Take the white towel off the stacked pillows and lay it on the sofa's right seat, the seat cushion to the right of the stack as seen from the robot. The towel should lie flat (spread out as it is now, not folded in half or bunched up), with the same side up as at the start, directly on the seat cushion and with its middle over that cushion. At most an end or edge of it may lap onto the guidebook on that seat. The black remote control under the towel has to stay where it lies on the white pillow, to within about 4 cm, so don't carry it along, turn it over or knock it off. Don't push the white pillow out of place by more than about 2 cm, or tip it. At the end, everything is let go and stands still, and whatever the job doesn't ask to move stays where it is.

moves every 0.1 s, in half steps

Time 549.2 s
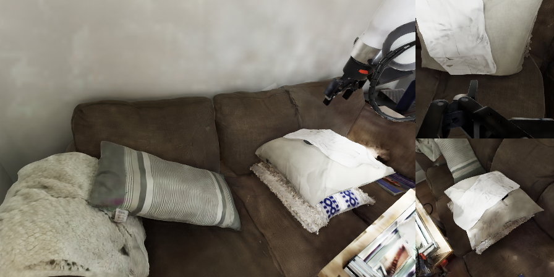C534 R617569416502595530408513463088e673472297

R526516499495514505467
R552530496492526510467
R555530498492528512470
R564538496489534514480
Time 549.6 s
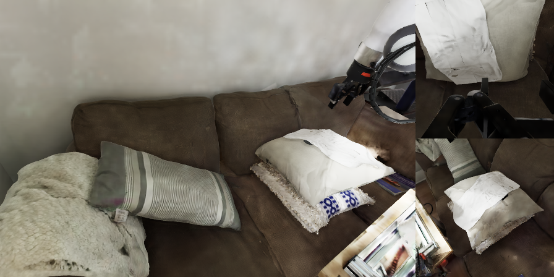C534 R623573416502596527405510471060e673472298

R568540495489540518490
R552532496493532516500
R556536495493536516500
R558540493491542518500
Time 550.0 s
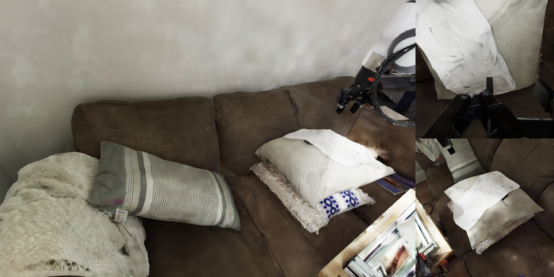C534 R632578415499598521401502487055e673472298

R565548489488548521500
R571552490488550521500
R569554491486552521500
R565556489486552521500
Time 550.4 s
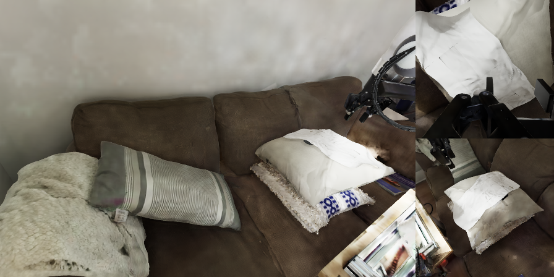C534 R642585413494599514401493510055e672472299

R559556489486554521500
R557556489488554521500
R555556487488554521500
R552556486486554521500
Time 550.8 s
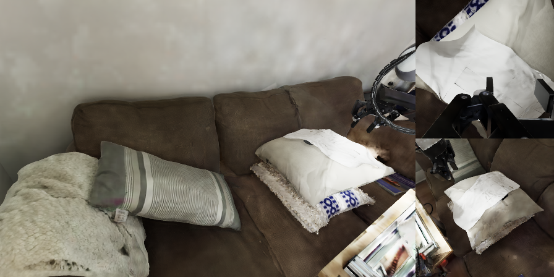C534 R651593411487599509408485536055e672470303

R548556485486554521500
R546556485485554519500
R542558484485552519500
R539558482485552519500
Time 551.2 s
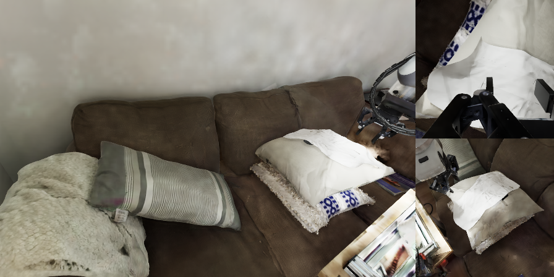C534 R657601408479598506421480558055e672469308

R535558481485554519500
R533558481485554519500
R524542487488540512500
R520538488490536510500
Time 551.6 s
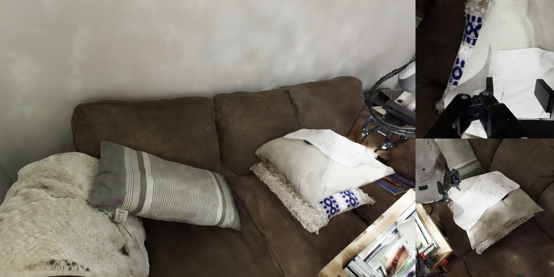C534 R662609405471596504438478576055e672468315

R514534489490534510500
R512534489492534512500
R509526492494526509500
R507524493495522507500
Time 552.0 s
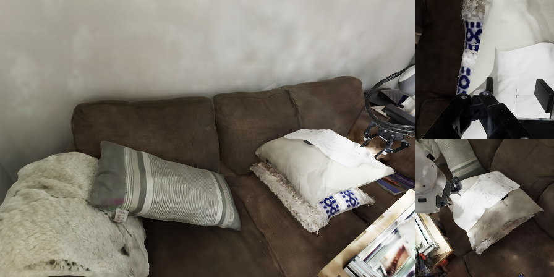C534 R664613403467594504451479585055e673468320

R505520493495518505500
R503520493495518507500
R503520493497518507500
R505520493497518507500
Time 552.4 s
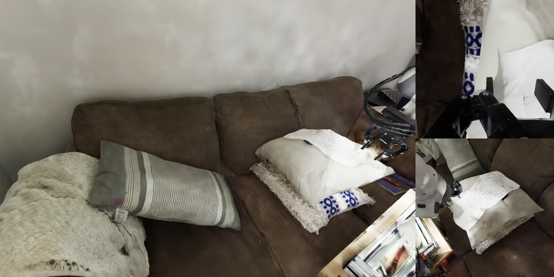C534 R664616402465593504459480589055e673468322

R505520493497516505500
R505516495499512504500
R504510497500508502500
R502506500
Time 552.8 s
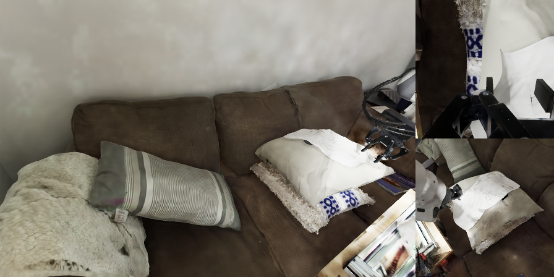C534 R664618401463593505464481592055e673468325

hold
hold
hold
hold
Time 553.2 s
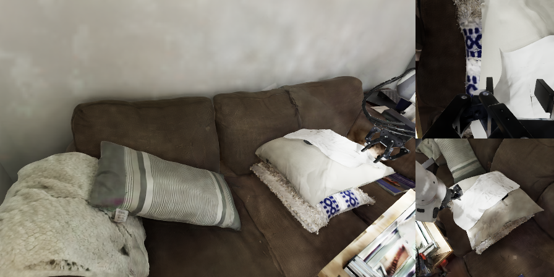C534 R664618401463593505465481592055e673468325

hold
hold
hold
hold
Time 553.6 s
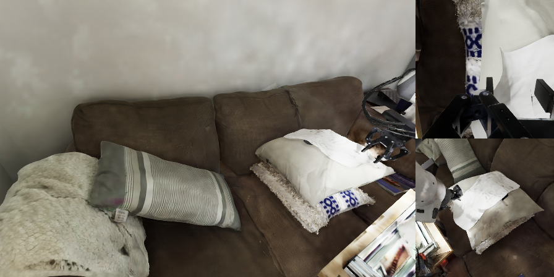C534 R665618401463593506465481592055e673468325

hold
R496520501500506502500
R490540502503514504500
R488560500503518504500
R492574500502520502500
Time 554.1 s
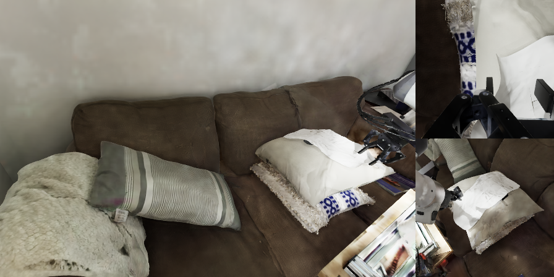C534 R662622401460591512474476594055e672468331

R496580501502518500500
R500580508502518500500
R505558515500512498460
R506538519500506498460
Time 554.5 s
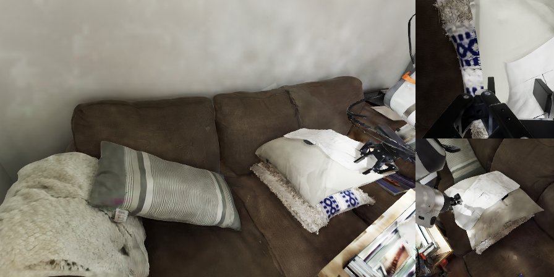C534 R661632400461591517483475595046e665470344

R502518520498502500460
R499508518500500502460
R498504513498500502468
R497504515498500502470
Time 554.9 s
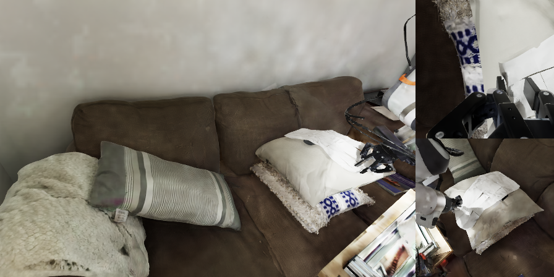C534 R662633400462591517483475595030e664471347

R497504515498500502471
R497504515498500502471
R497504515
R497504515
R497504515
R497504515
R490468532499510496490
R484432552500518488490
R477396570501526482490
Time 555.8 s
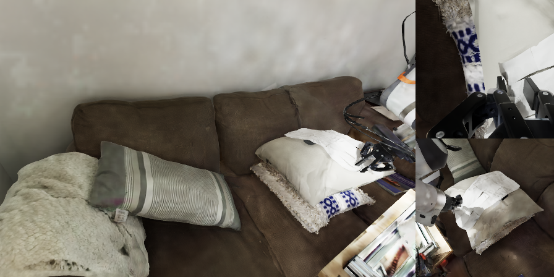C534 R662631401466593515485479596027e665470344

R470368585504532479490
R470384577510528486474e537484363
R471376571511530486480e511490355
R475374560509532482483
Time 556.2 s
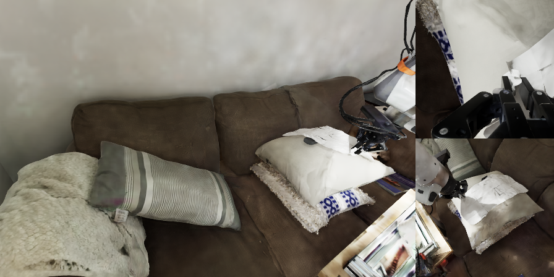C534 R657616413477595520494478597018e668468329

R477370561505530483483
R476368564503526485483
R474368568500520490490
R476372576498514492490
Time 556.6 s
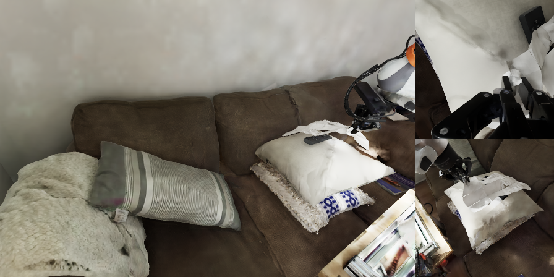C534 R652598423485595526502474597017e663468315

R475376582495510493490
R474382587495508493490
R475384590493508493490
R473388593492508491490
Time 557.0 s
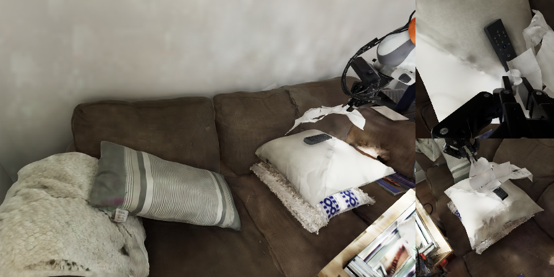C534 R647580436487595528504473596017e660468312

R475392594492508491490
R478396598490510492490
R481398603488510490490
R486398607486510490490
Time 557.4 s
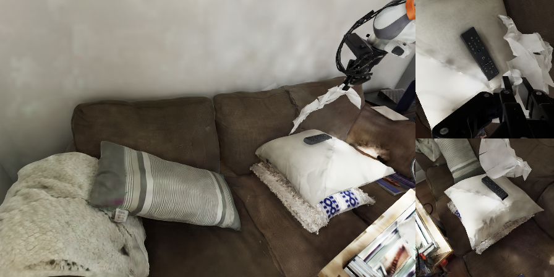C534 R642563449490596527506473596017e659468317

R487398611486508490490
R489398612486508490490
R489400614488510490490
R490398616488510490490
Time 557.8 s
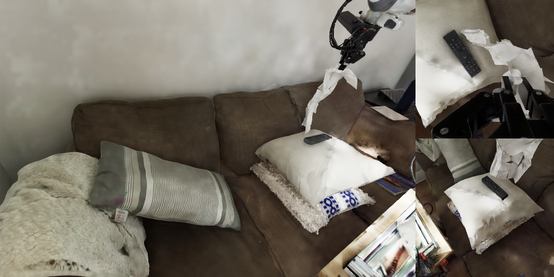C534 R639546463493597525507476597017e659468328

R494430587488510492490
R501462557491508494490
R508490531491508496490
R511500514493506493490
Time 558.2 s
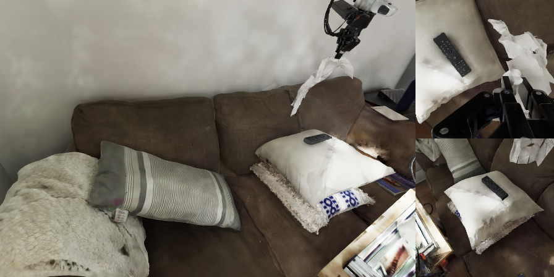C534 R638540472493597523508478597017e660469338

R511500506493506493490
R511498502495506493490
R508496500497506494490
R506498501
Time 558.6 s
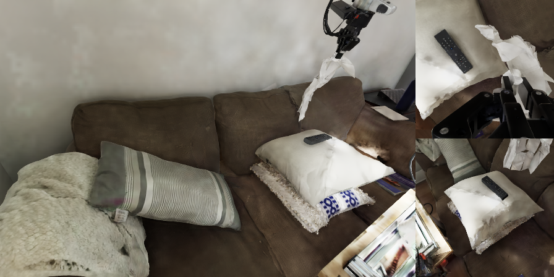C534 R639540472496598521509479597016e660469339

hold
hold
hold
hold
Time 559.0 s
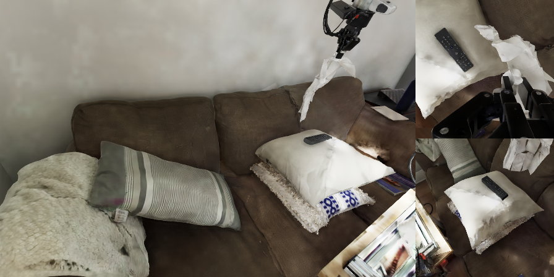C534 R639540472497598521510480597016e660469340

hold
hold
hold
hold
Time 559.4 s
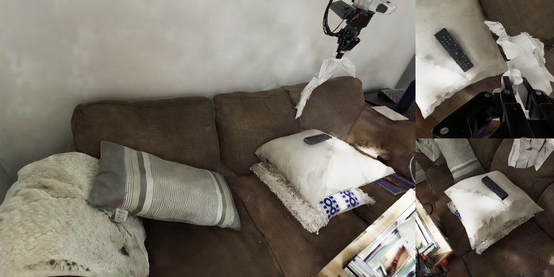C534 R639540472497598521510480597016e660469340

hold
hold
hold
hold
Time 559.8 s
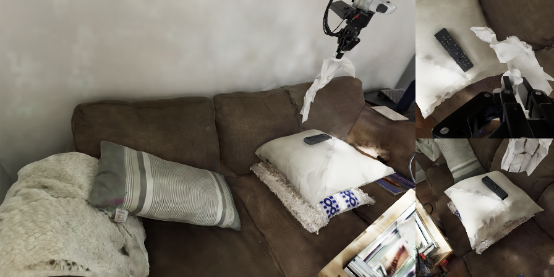C534 R639540472497598521510480597016e660469340

hold
hold
hold
hold
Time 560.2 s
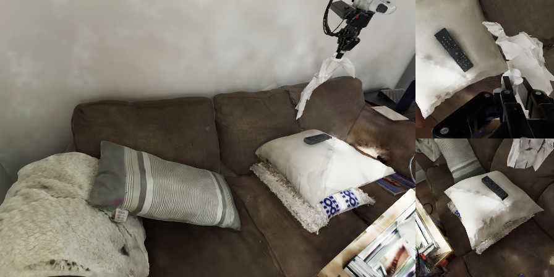C534 R639540472497598521510480597016e660469340

hold
hold
hold
hold
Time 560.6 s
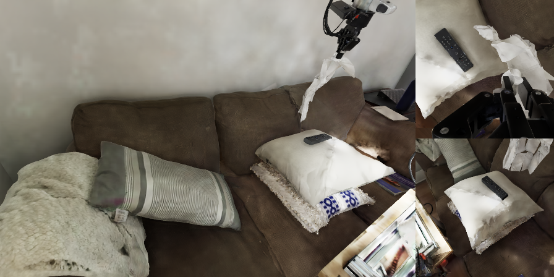C534 R639540472497598521510480597016e660469340

hold
hold
hold
hold
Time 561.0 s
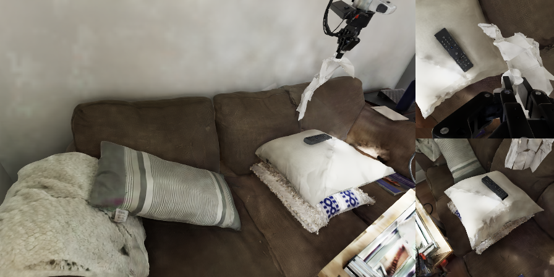C534 R639540472497598521510480597016e660469340

hold
hold
hold
hold
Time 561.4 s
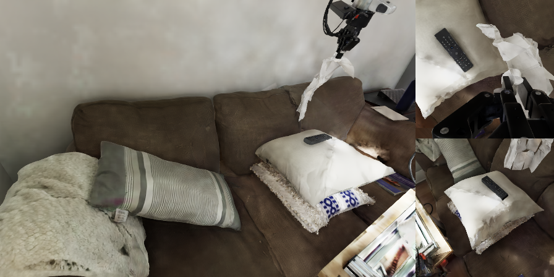C534 R639540472497598521510480597016e660469340

hold
hold
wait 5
R529504504498500500490
R558508507496502501490
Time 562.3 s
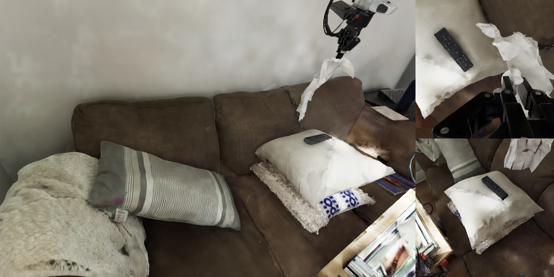C534 R640540472497598521510480597015e660469339

R585510510494502499490
R575510510494502501490
R577512509492502502490
R577514509490502502490
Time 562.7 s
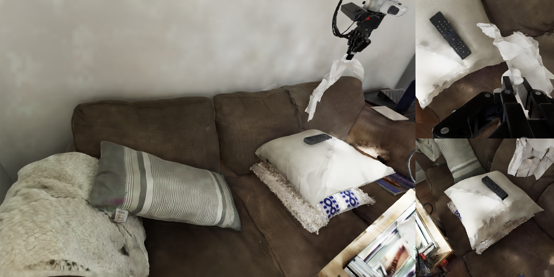C534 R651540473498598520512480597015e661469340

R584514512488502502490
R565512512490500502490
R568508515490500502490
R570508517488500502490
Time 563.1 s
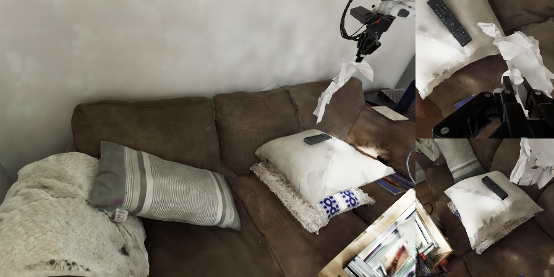C534 R664543474499598518513482598015e663470342

R583508519488502502490
R569506519490502502490
R570512525490502502490
R571518531490502502490
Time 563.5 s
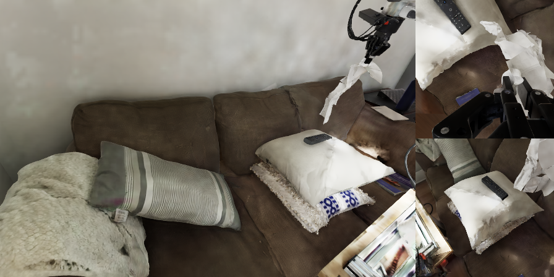C534 R675544475500599515515485598015e666471345

R580522535490502502490
R565518530490502502490
R566526538492502500490
R566530544492504500490
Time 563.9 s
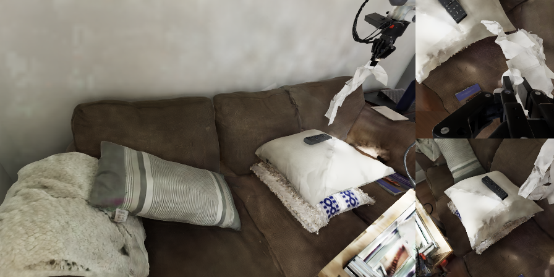C534 R686547479500599514517487598015e668472351

R573536551494504499490
R559530544494504499490
R566534548493504497490
R569534552495504497490
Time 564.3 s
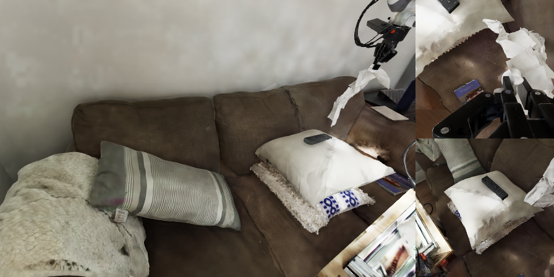C534 R693551483501599512520488597015e671475356

R578538558495506497490
R564532549
R565540551496504499490
R565548551497504496490
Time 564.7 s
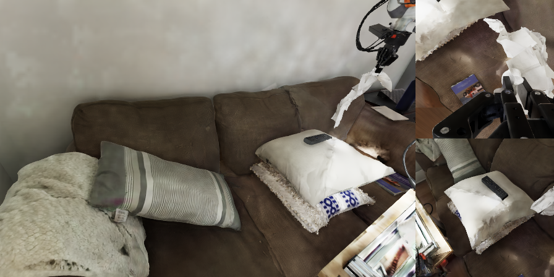C534 R703557488502599511523489597015e674479364

R569552552497504496490
R558570546500504498490
R542586539500504500490
R530598529502504500490
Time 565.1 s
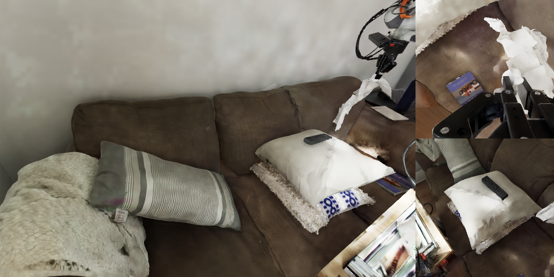C534 R711566493503599512526488596015e677483370

R516604521
R511606512502504502490
R505606507502504502490
R503580504
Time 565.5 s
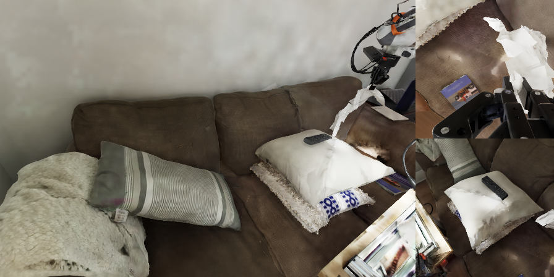C534 R712579495504599513526486596015e678486374

R502580502502506502490
R500584502502508502490
R500596502503508504490
R498580502503508504490
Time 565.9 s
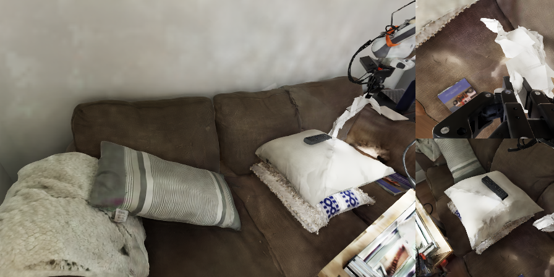C534 R713592495505599515527484595015e679489376

R499584504503508504490
R497588507503508504490
R497598507503510504490
R497582505503508504490
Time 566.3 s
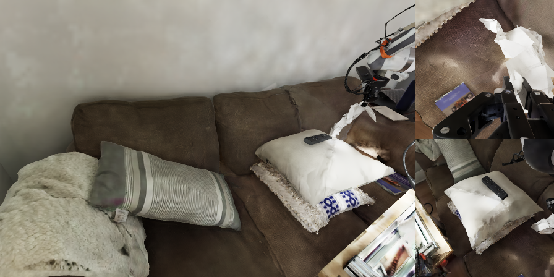C534 R713603495505599517528483594014e680492379

R500584498503510504490
R504586491503510504490
R508586486503510504490
R518578466503510504490
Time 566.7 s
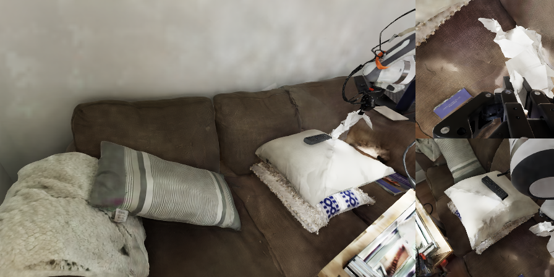C534 R715615493505598518530481593014e681495382

R527566448503512504490
R534554432503512504490
R539544419502510502490
R540536413502508502490
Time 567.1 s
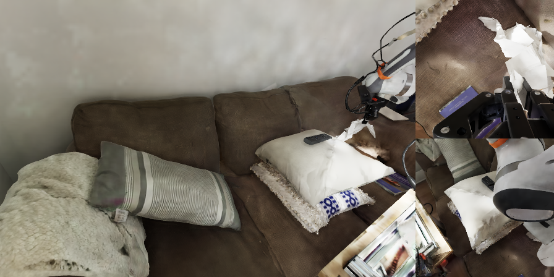C534 R720624485507598520535479591014e683495381

R537530407503506504490
R522518426503504504490
R520522425
R518528423
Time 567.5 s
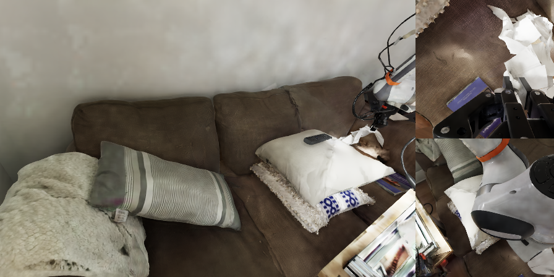C534 R727628474508597521537477590014e685493378

R521536417497500507490
R513530432497500507490
R514536434498500509490
R512542435500500508490
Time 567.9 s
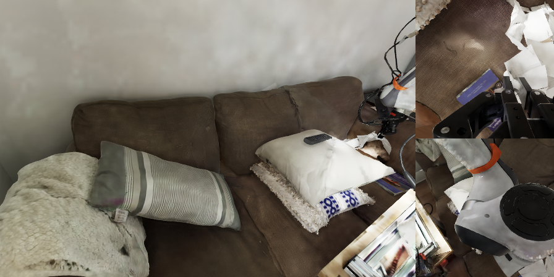C534 R731632464507598520537478590014e688492376

R513550428500500508490
R507568431500496512490
R501584443501494514490
R493596454501494518490
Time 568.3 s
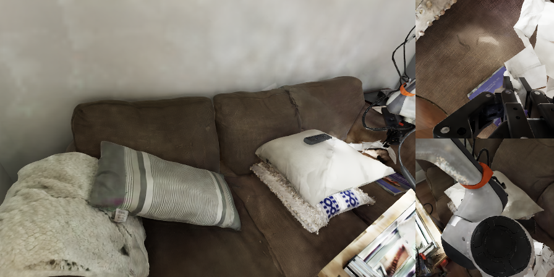C534 R734640453503598520536480591014e694493374

R491578475503496514490
R494580481503496516490
R496582480503496518490
R497588476502494520490
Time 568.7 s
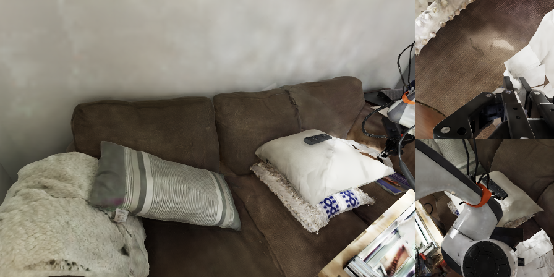C534 R733651447497598520535482592014e703498374

R501572485503496516490
R507574482501498516490
R508576478499496518490
R506582470496496523490
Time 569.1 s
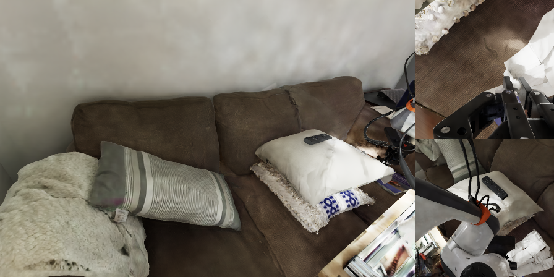C534 R734660441490598518533486593013e711504373

R506568478498496521490
R505570475496496523490
R505572473496494523490
R503580465495494525490
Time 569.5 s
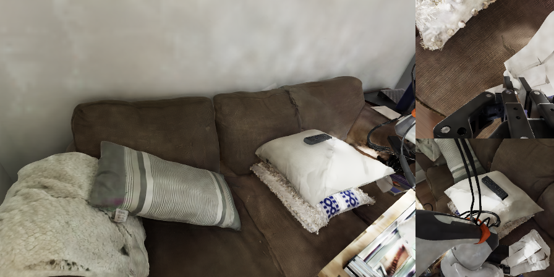C534 R736670433482597515531491594013e718511371

R502566477496496521490
R501572473494496520490
R499572472491496518490e538566497
R496574466487494517490
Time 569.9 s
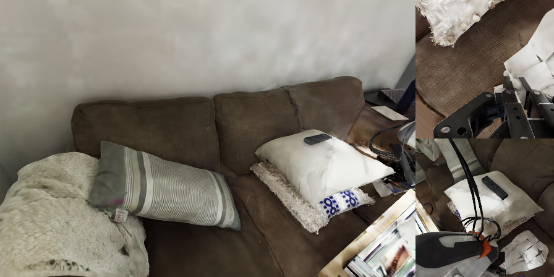C534 R736678429476596512530496595013e723517370

R501562471489496514490
R502560469488498512490
R504556469490498512490
R504552469490498510490
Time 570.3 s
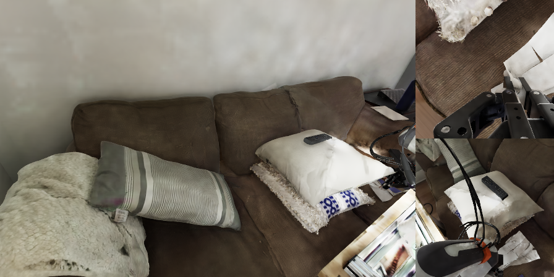C534 R736684425472596508529500596013e725522371

R501548471490496510490
R500542478492496510490
R498538480492496510490
R496536480492498510490
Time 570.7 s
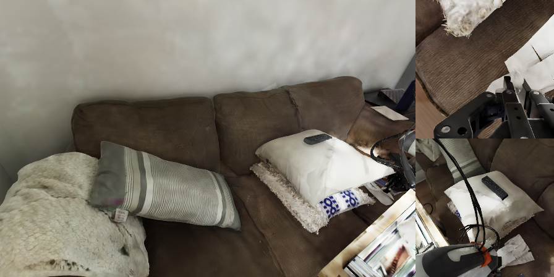C534 R737687422470595506528503596012e726525371

R496536478492498510490
R495536476491498508490
R494534479491496508490
R494530481493496507490
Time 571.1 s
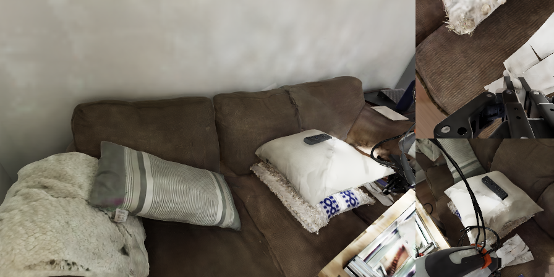C534 R737689421470595504528504596012e726527371

R495526483493498507490
R493524483493498507490
R493522483493498507490
R493522485493498507490
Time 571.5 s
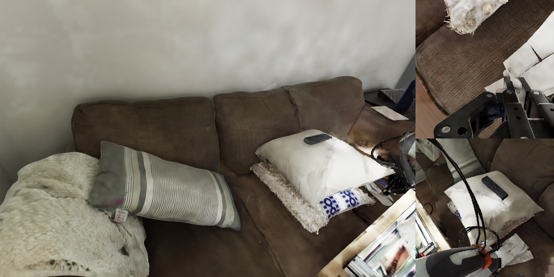C534 R737690421468595503528506596012e726528371

R495520487495498505490
R496516491
R497512493
R497506496
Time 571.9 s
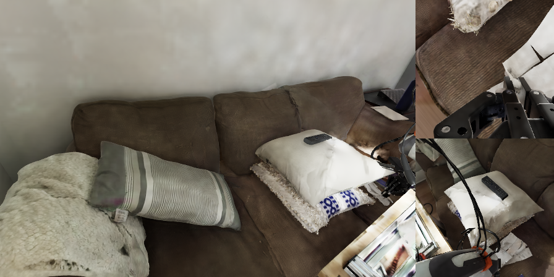C534 R736692419467594502527508596012e727530371

hold
hold
hold
hold
R500462522509502492490
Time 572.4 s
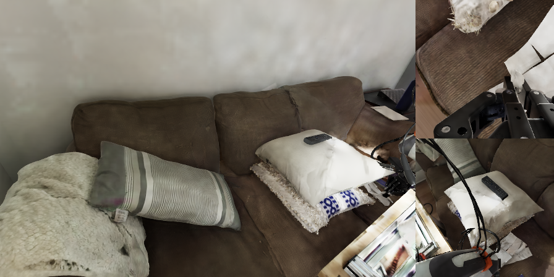C534 R736692419466594502527508596012e727529371

R501422545515502483490
R499384567524502475490
R496352582529504472490
R487372562522504479490
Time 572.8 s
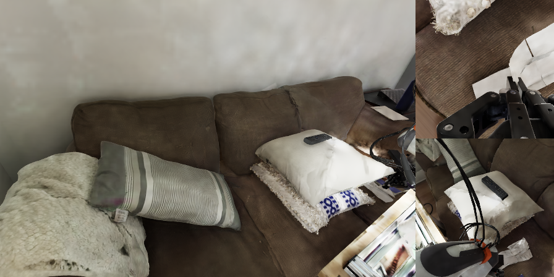C534 R738683428475596510526497597004e724522371

R485364560519506480495
R487360560514510479500
R483350572513512475500
R477340582511514473500
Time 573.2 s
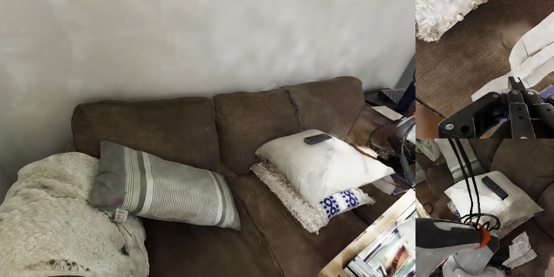C534 R737668438484597516526488596002e718511371

R477372561508512480498
R478372557506512478498
R483370558506514477499
R481364571506514477499
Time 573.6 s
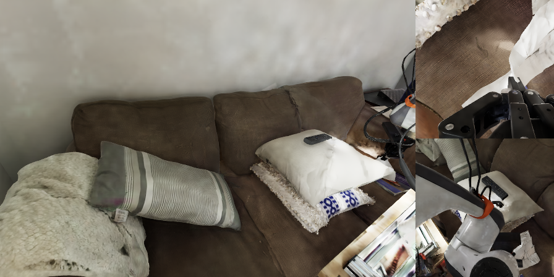C534 R734653448494598518527484595002e705501374

R472356585508512478499
R457358596507508484499
R452366601506506489499
R453372607504504491499
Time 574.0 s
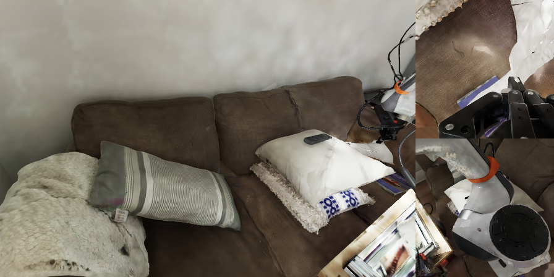C534 R729636463503598520527480594002e692493376

R456380610504504491499
R457386614507504493499
R455390617507502493499
R452394619509500494499e453494509
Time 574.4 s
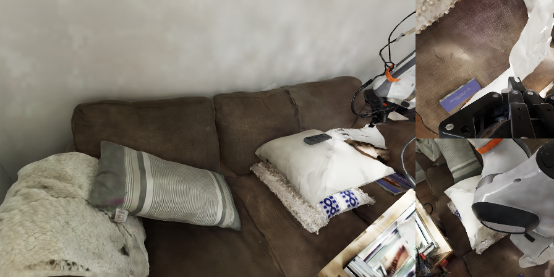C534 R722622479506597521525478594002e684491378

R450394622511498496499
R447396626512498498499
R445398629512496498499
R463428595510498498499
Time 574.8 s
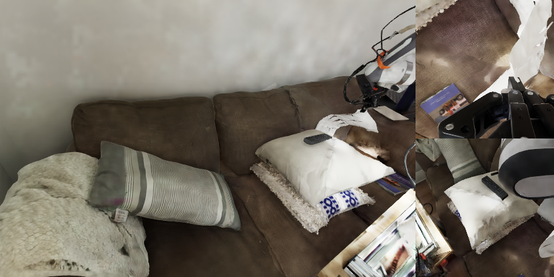C534 R715609495507596525521474594001e679492380

R479456561508502498499
R492480532506504501499
R499488518
R497486515
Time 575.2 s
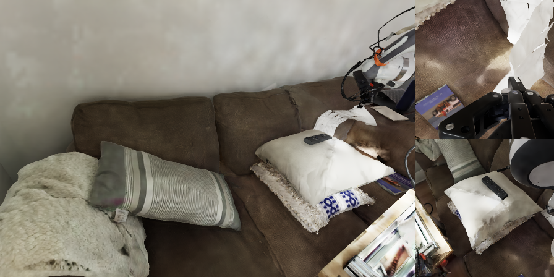C534 R714607499508596526521473594001e678493381

R495482515
R492482514
R492486510
R491492504
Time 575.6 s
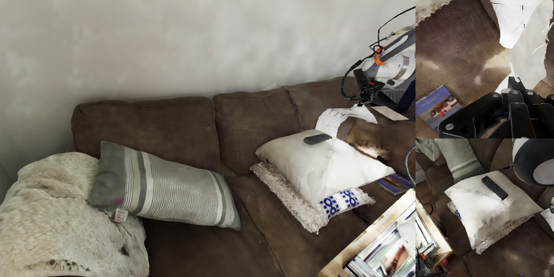C534 R714605501508596528522471593001e678493381

R490496502
R494496499
R497496496
R499496496
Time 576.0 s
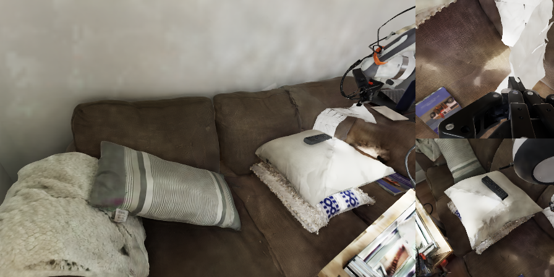C534 R713605501508596528522471593001e678493381

R499496496
R499498496
R499500496
R499500494
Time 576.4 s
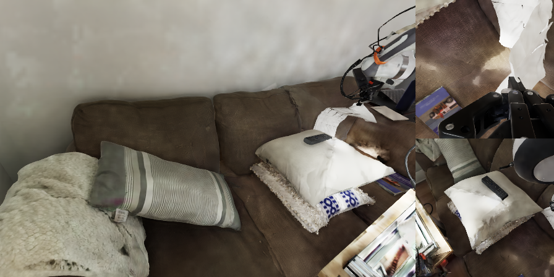C534 R713605502508596528522471593001e678493381

R499502494
R499502494
hold
hold
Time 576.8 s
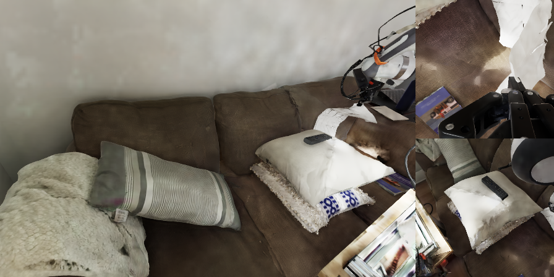C534 R713605501508596528522471593001e678493381

hold
hold
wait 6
R529504511499492494499
R555508520497484493499
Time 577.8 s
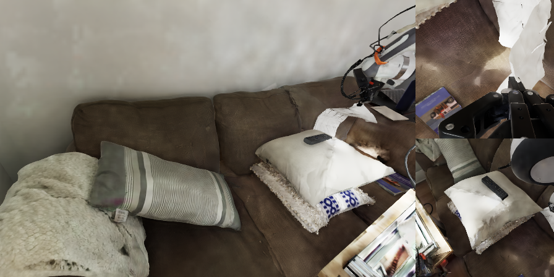C534 R714605501508596528521471593001e678493381

R557510522497484493499
R566518524496480489499
R561526523494476489499
R547528521494478489499
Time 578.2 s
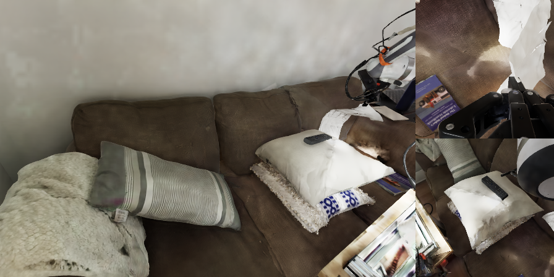C534 R722605502509595529512470595001e681495382

R542530516493476487499
R537530511491474487499
R532528510493472487499
R527522511494480489499
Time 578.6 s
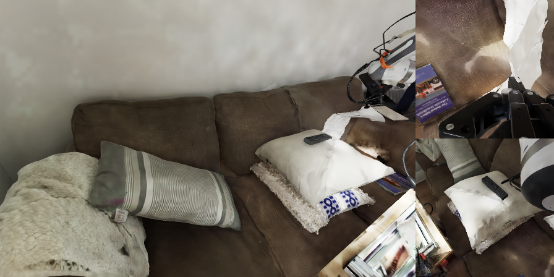C534 R726608501510595528501472596001e683497383

R526518509494482491499
R524518510496482491499
R524520510496482489499
R526522509496482489499
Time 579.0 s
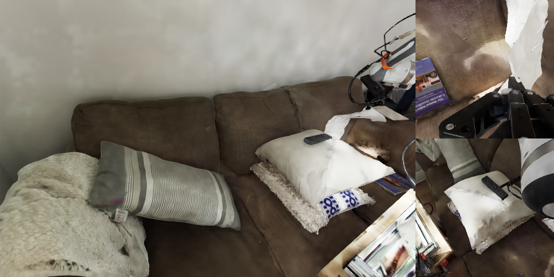C534 R728610501510596527494473596001e685498383

R528522509496482489499
R524520510496484491499
R521516512498488492499
R517512515498492492500
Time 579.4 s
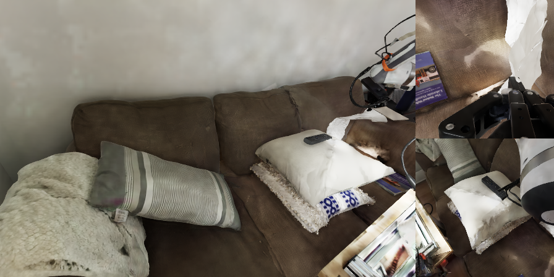C534 R730611500510596527488474596001e686498383

R513510516499494494500
R511510514499494494500
R511510514499494494500
R511510512499496494500
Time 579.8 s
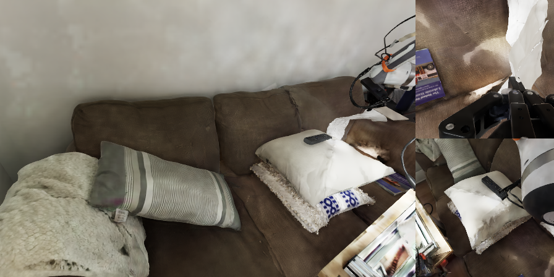C534 R730611501512596527486475596001e686499384

R510508510
R507506507
R505502503
hold
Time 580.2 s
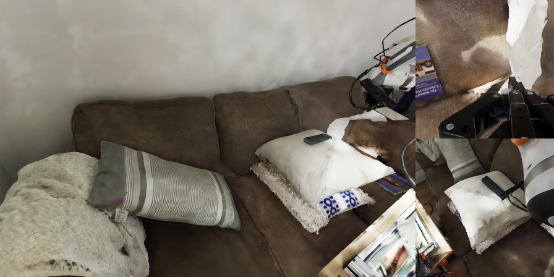C534 R731613502513595527484475596001e687501385

R500496498
R499496496
R497498496
R497498494
R497498494
R497498494
R497498494
R497498494
R497498494
R497498494
R497498494
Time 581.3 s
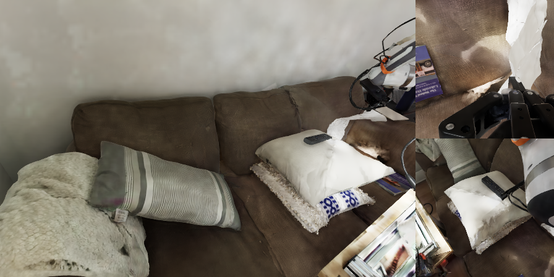C534 R731613502513595527485475596001e687501385

R499498494
R499498496
R499498496
hold
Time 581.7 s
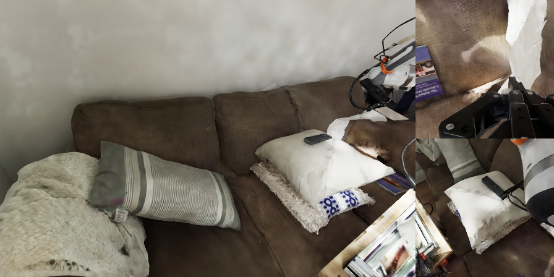C534 R731612502513595527485475596001e686500385

hold
hold
hold
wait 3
R495528495
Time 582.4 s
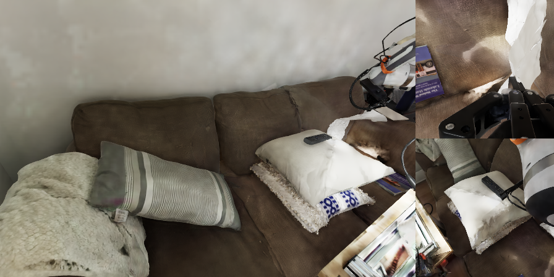C534 R731612501513595527485475596000e686500385

R488558490500502502500
R483584485
R486574490
R489580488
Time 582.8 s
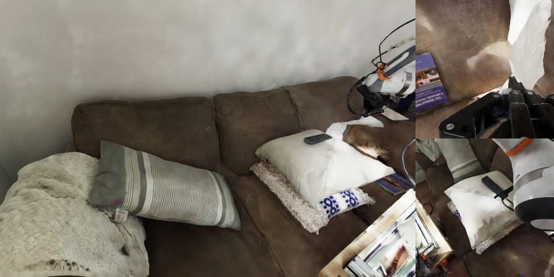C534 R729620499512596526486475596000e686501386

R493582485
R494584481502502500500
R507574460
R519560441502504498500
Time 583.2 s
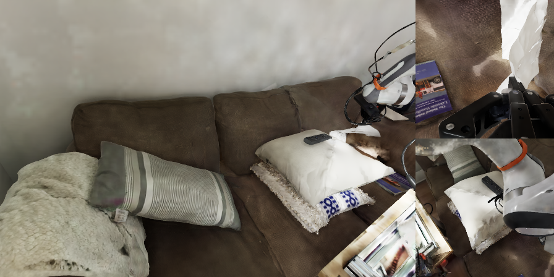C534 R727632493512596526486475596000e687504388

R529546427
R535536418
R534528412500502498500
R533522408
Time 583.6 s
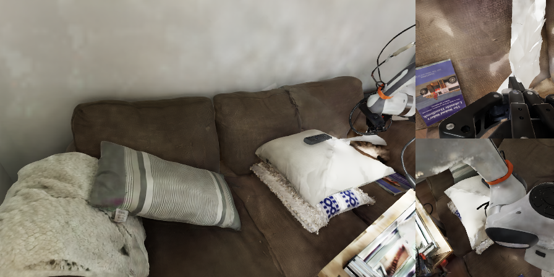C534 R732639482514595526489475596000e689504386

R523510430
R521512431
R523516428500496502500
R525522420501496504500
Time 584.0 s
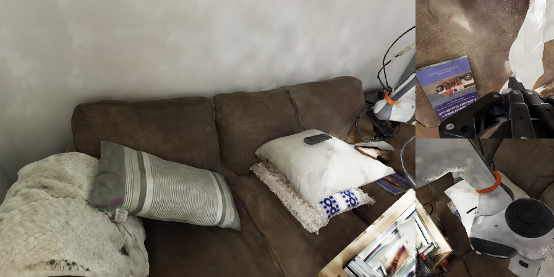C534 R736642471515596525490476597001e691501384

R518516437503494504500
R518520437503494506500
R518524435503494506500
R521530429501494506500
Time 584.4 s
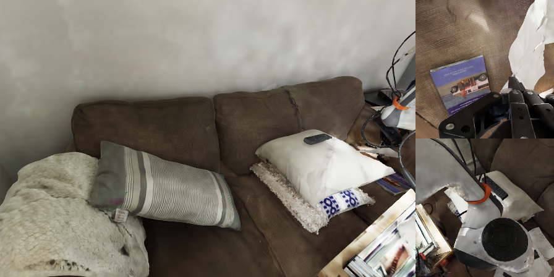C534 R739647460513596526491476597001e697501380

R516524446501494506500
R517532450502494508500
R515542452502494510500
R518554446502494510500
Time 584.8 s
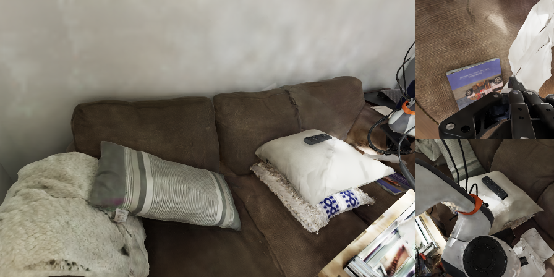C534 R742651450510596525491476597000e703501376

R519548460503494507500
R519556460504494509500
R517562462502494512500
R518572456502494512500
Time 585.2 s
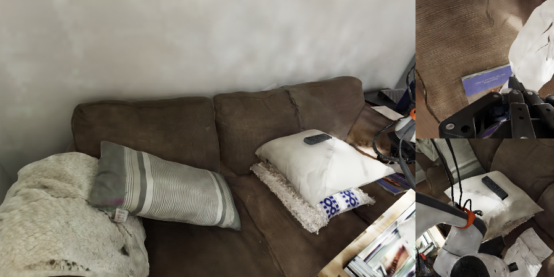C534 R744658441505597524491477597000e711505373

R517558470504496509500
R517564474504496509500
R514572477504496511500
R515582475505494513500
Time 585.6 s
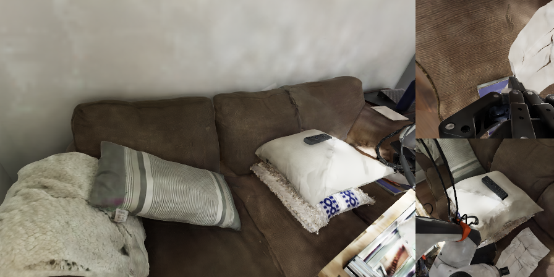C534 R745667433500597522492478597000e719510369

R516568487504496509500
R517574482504496511500e557570477
R513576481504496511500
R508582478503496514500
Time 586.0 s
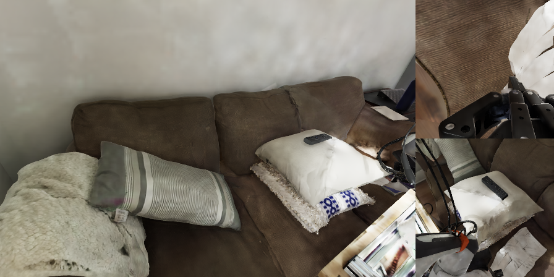C534 R745676427495598521491478597000e725517366

R494584471500498520500
R486580468496498523500
R480570471497498525500
R488550488499498518500
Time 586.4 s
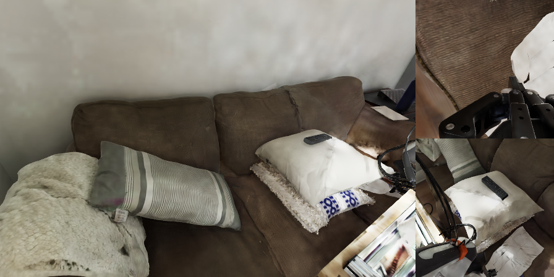C534 R742686419486597518492481598000e731524363

R489540494501498516500
R489536496501498514500
R487534496499498515500
R489532498501498514500
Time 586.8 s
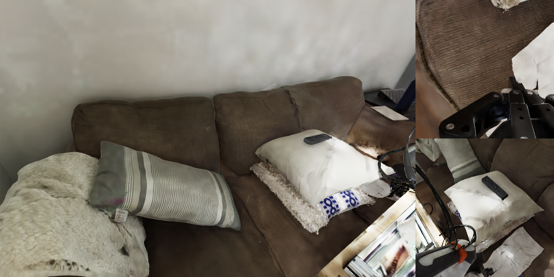C534 R739690416481597516492483598000e733528361

R492528502500498512500
R496524503502498512500
R499524504502498510500
R499522504502498510500
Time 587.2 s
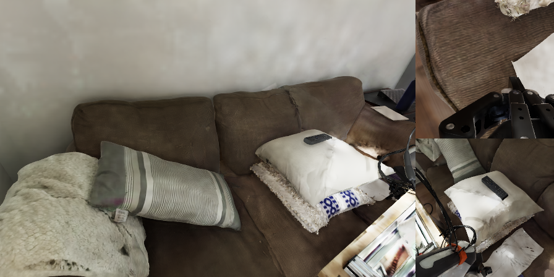C534 R737692413478597514492484598000e734529360

R499522504502500510500
R499520506504500509500
R502516510503500507500
R505514513505500507500
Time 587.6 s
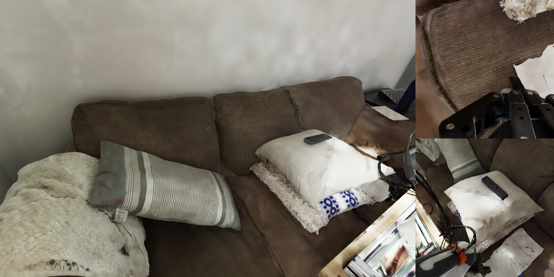C534 R736694412476596513493485599000e735530359

R507512515505500505500
R507510515505498505500
R507510515505498505500
R507510513503500506500
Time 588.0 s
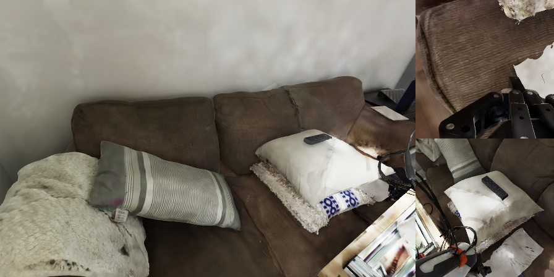C534 R736694413475596514492484598000e735531359

R506508509
R503506507
R501502506
R499500504
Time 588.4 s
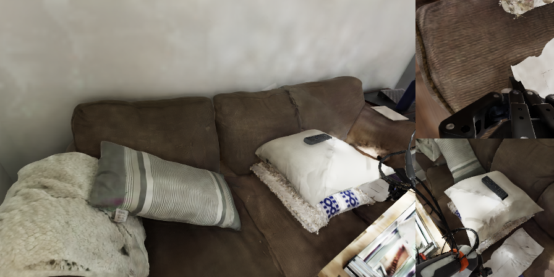C534 R737695414473595515493483598000e736533357

R496498503
R498498500
R498498498
R497498496
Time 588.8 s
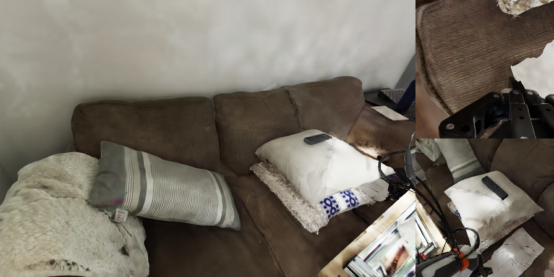C534 R737695415473595515493482598000e736534358

R499498496
R499498496
R499498496
R499498496
R501498496
R501498494
R503498493
R501498496
R501496496
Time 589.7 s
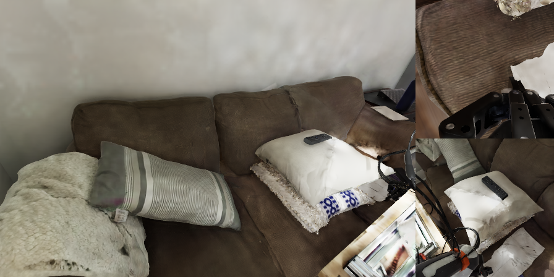C534 R737696414473595515493483598000e736534358

R502496498
R502496498
R502496498
R500496498
hold
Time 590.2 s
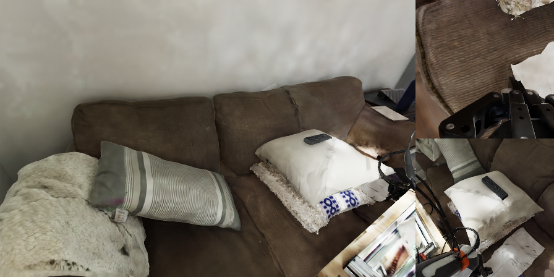C534 R737695414473595515493483598000e736533358

hold
hold
hold
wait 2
R509464506499500496540
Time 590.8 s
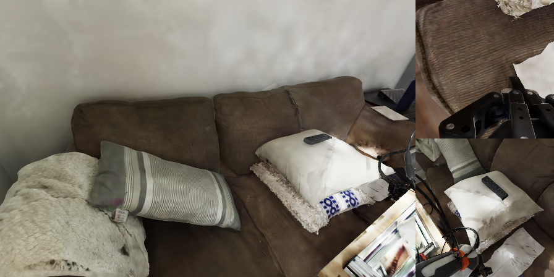C534 R737695414473595514492483598002e735532358

R517426515498500492540
R522388528498502490540
R522364541498502488537
R513350555496502491528
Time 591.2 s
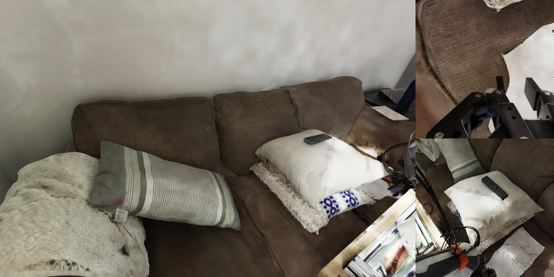C534 R741682419478597514492483598036e731521359

R504348562496504491519
R499348567497504493509
R497352570498504492500
R495396546499504494500
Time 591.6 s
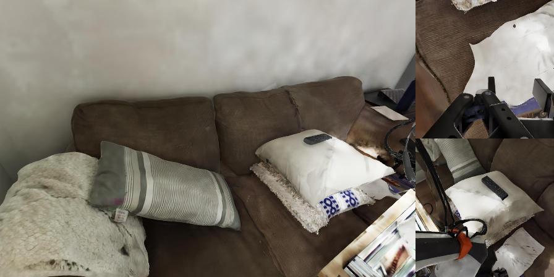C534 R742660430483598514492485599050e722506361

R496440523
R496478503
R497502496
R499508496
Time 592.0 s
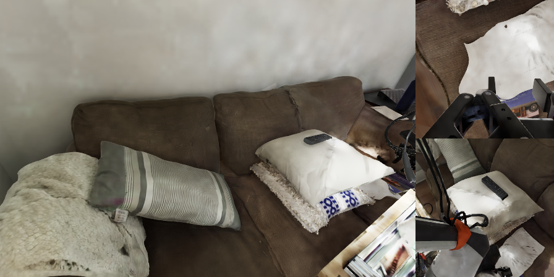C534 R741655431485598513492486599050e718501361

R502506500
R505504503
R505504505
R503504506
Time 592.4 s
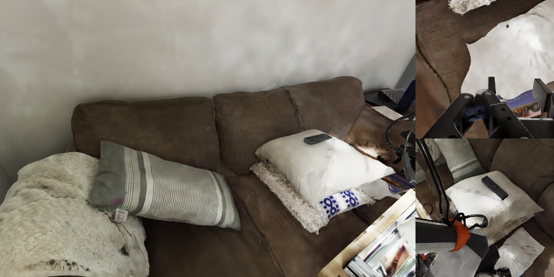C534 R742655430485598513493486599050e718501360

R502504508
R500504508
R500502510
R502502508
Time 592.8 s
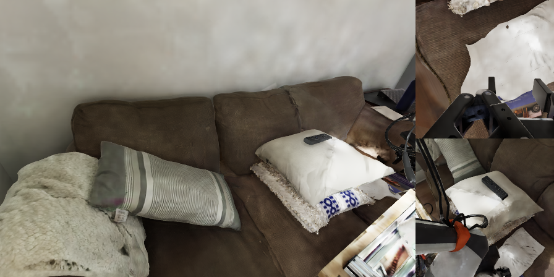C534 R741655431484598513493486599050e718501360

R503500507
R503500504
hold
hold
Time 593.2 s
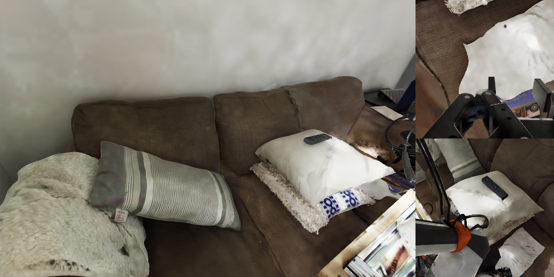C534 R742655431484598514494485599050e719501360

hold
hold
hold
hold
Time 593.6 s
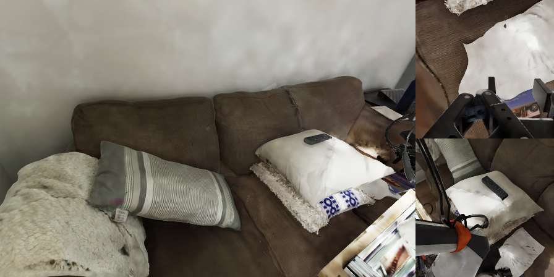C534 R742655431484598514494485599050e719501360

hold
hold
hold
hold
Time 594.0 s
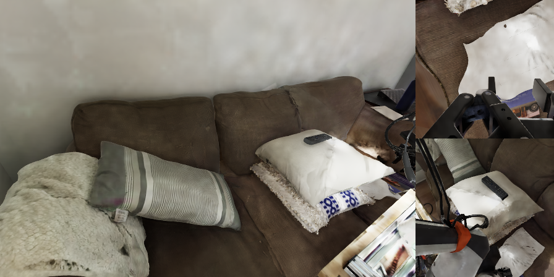C534 R742655431484598514493485599050e719501360

hold
hold
hold
hold
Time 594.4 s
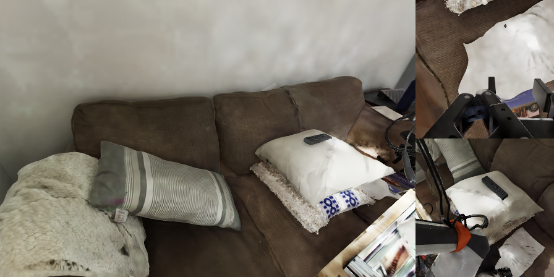C534 R742655431484598514493485599050e719501360

done
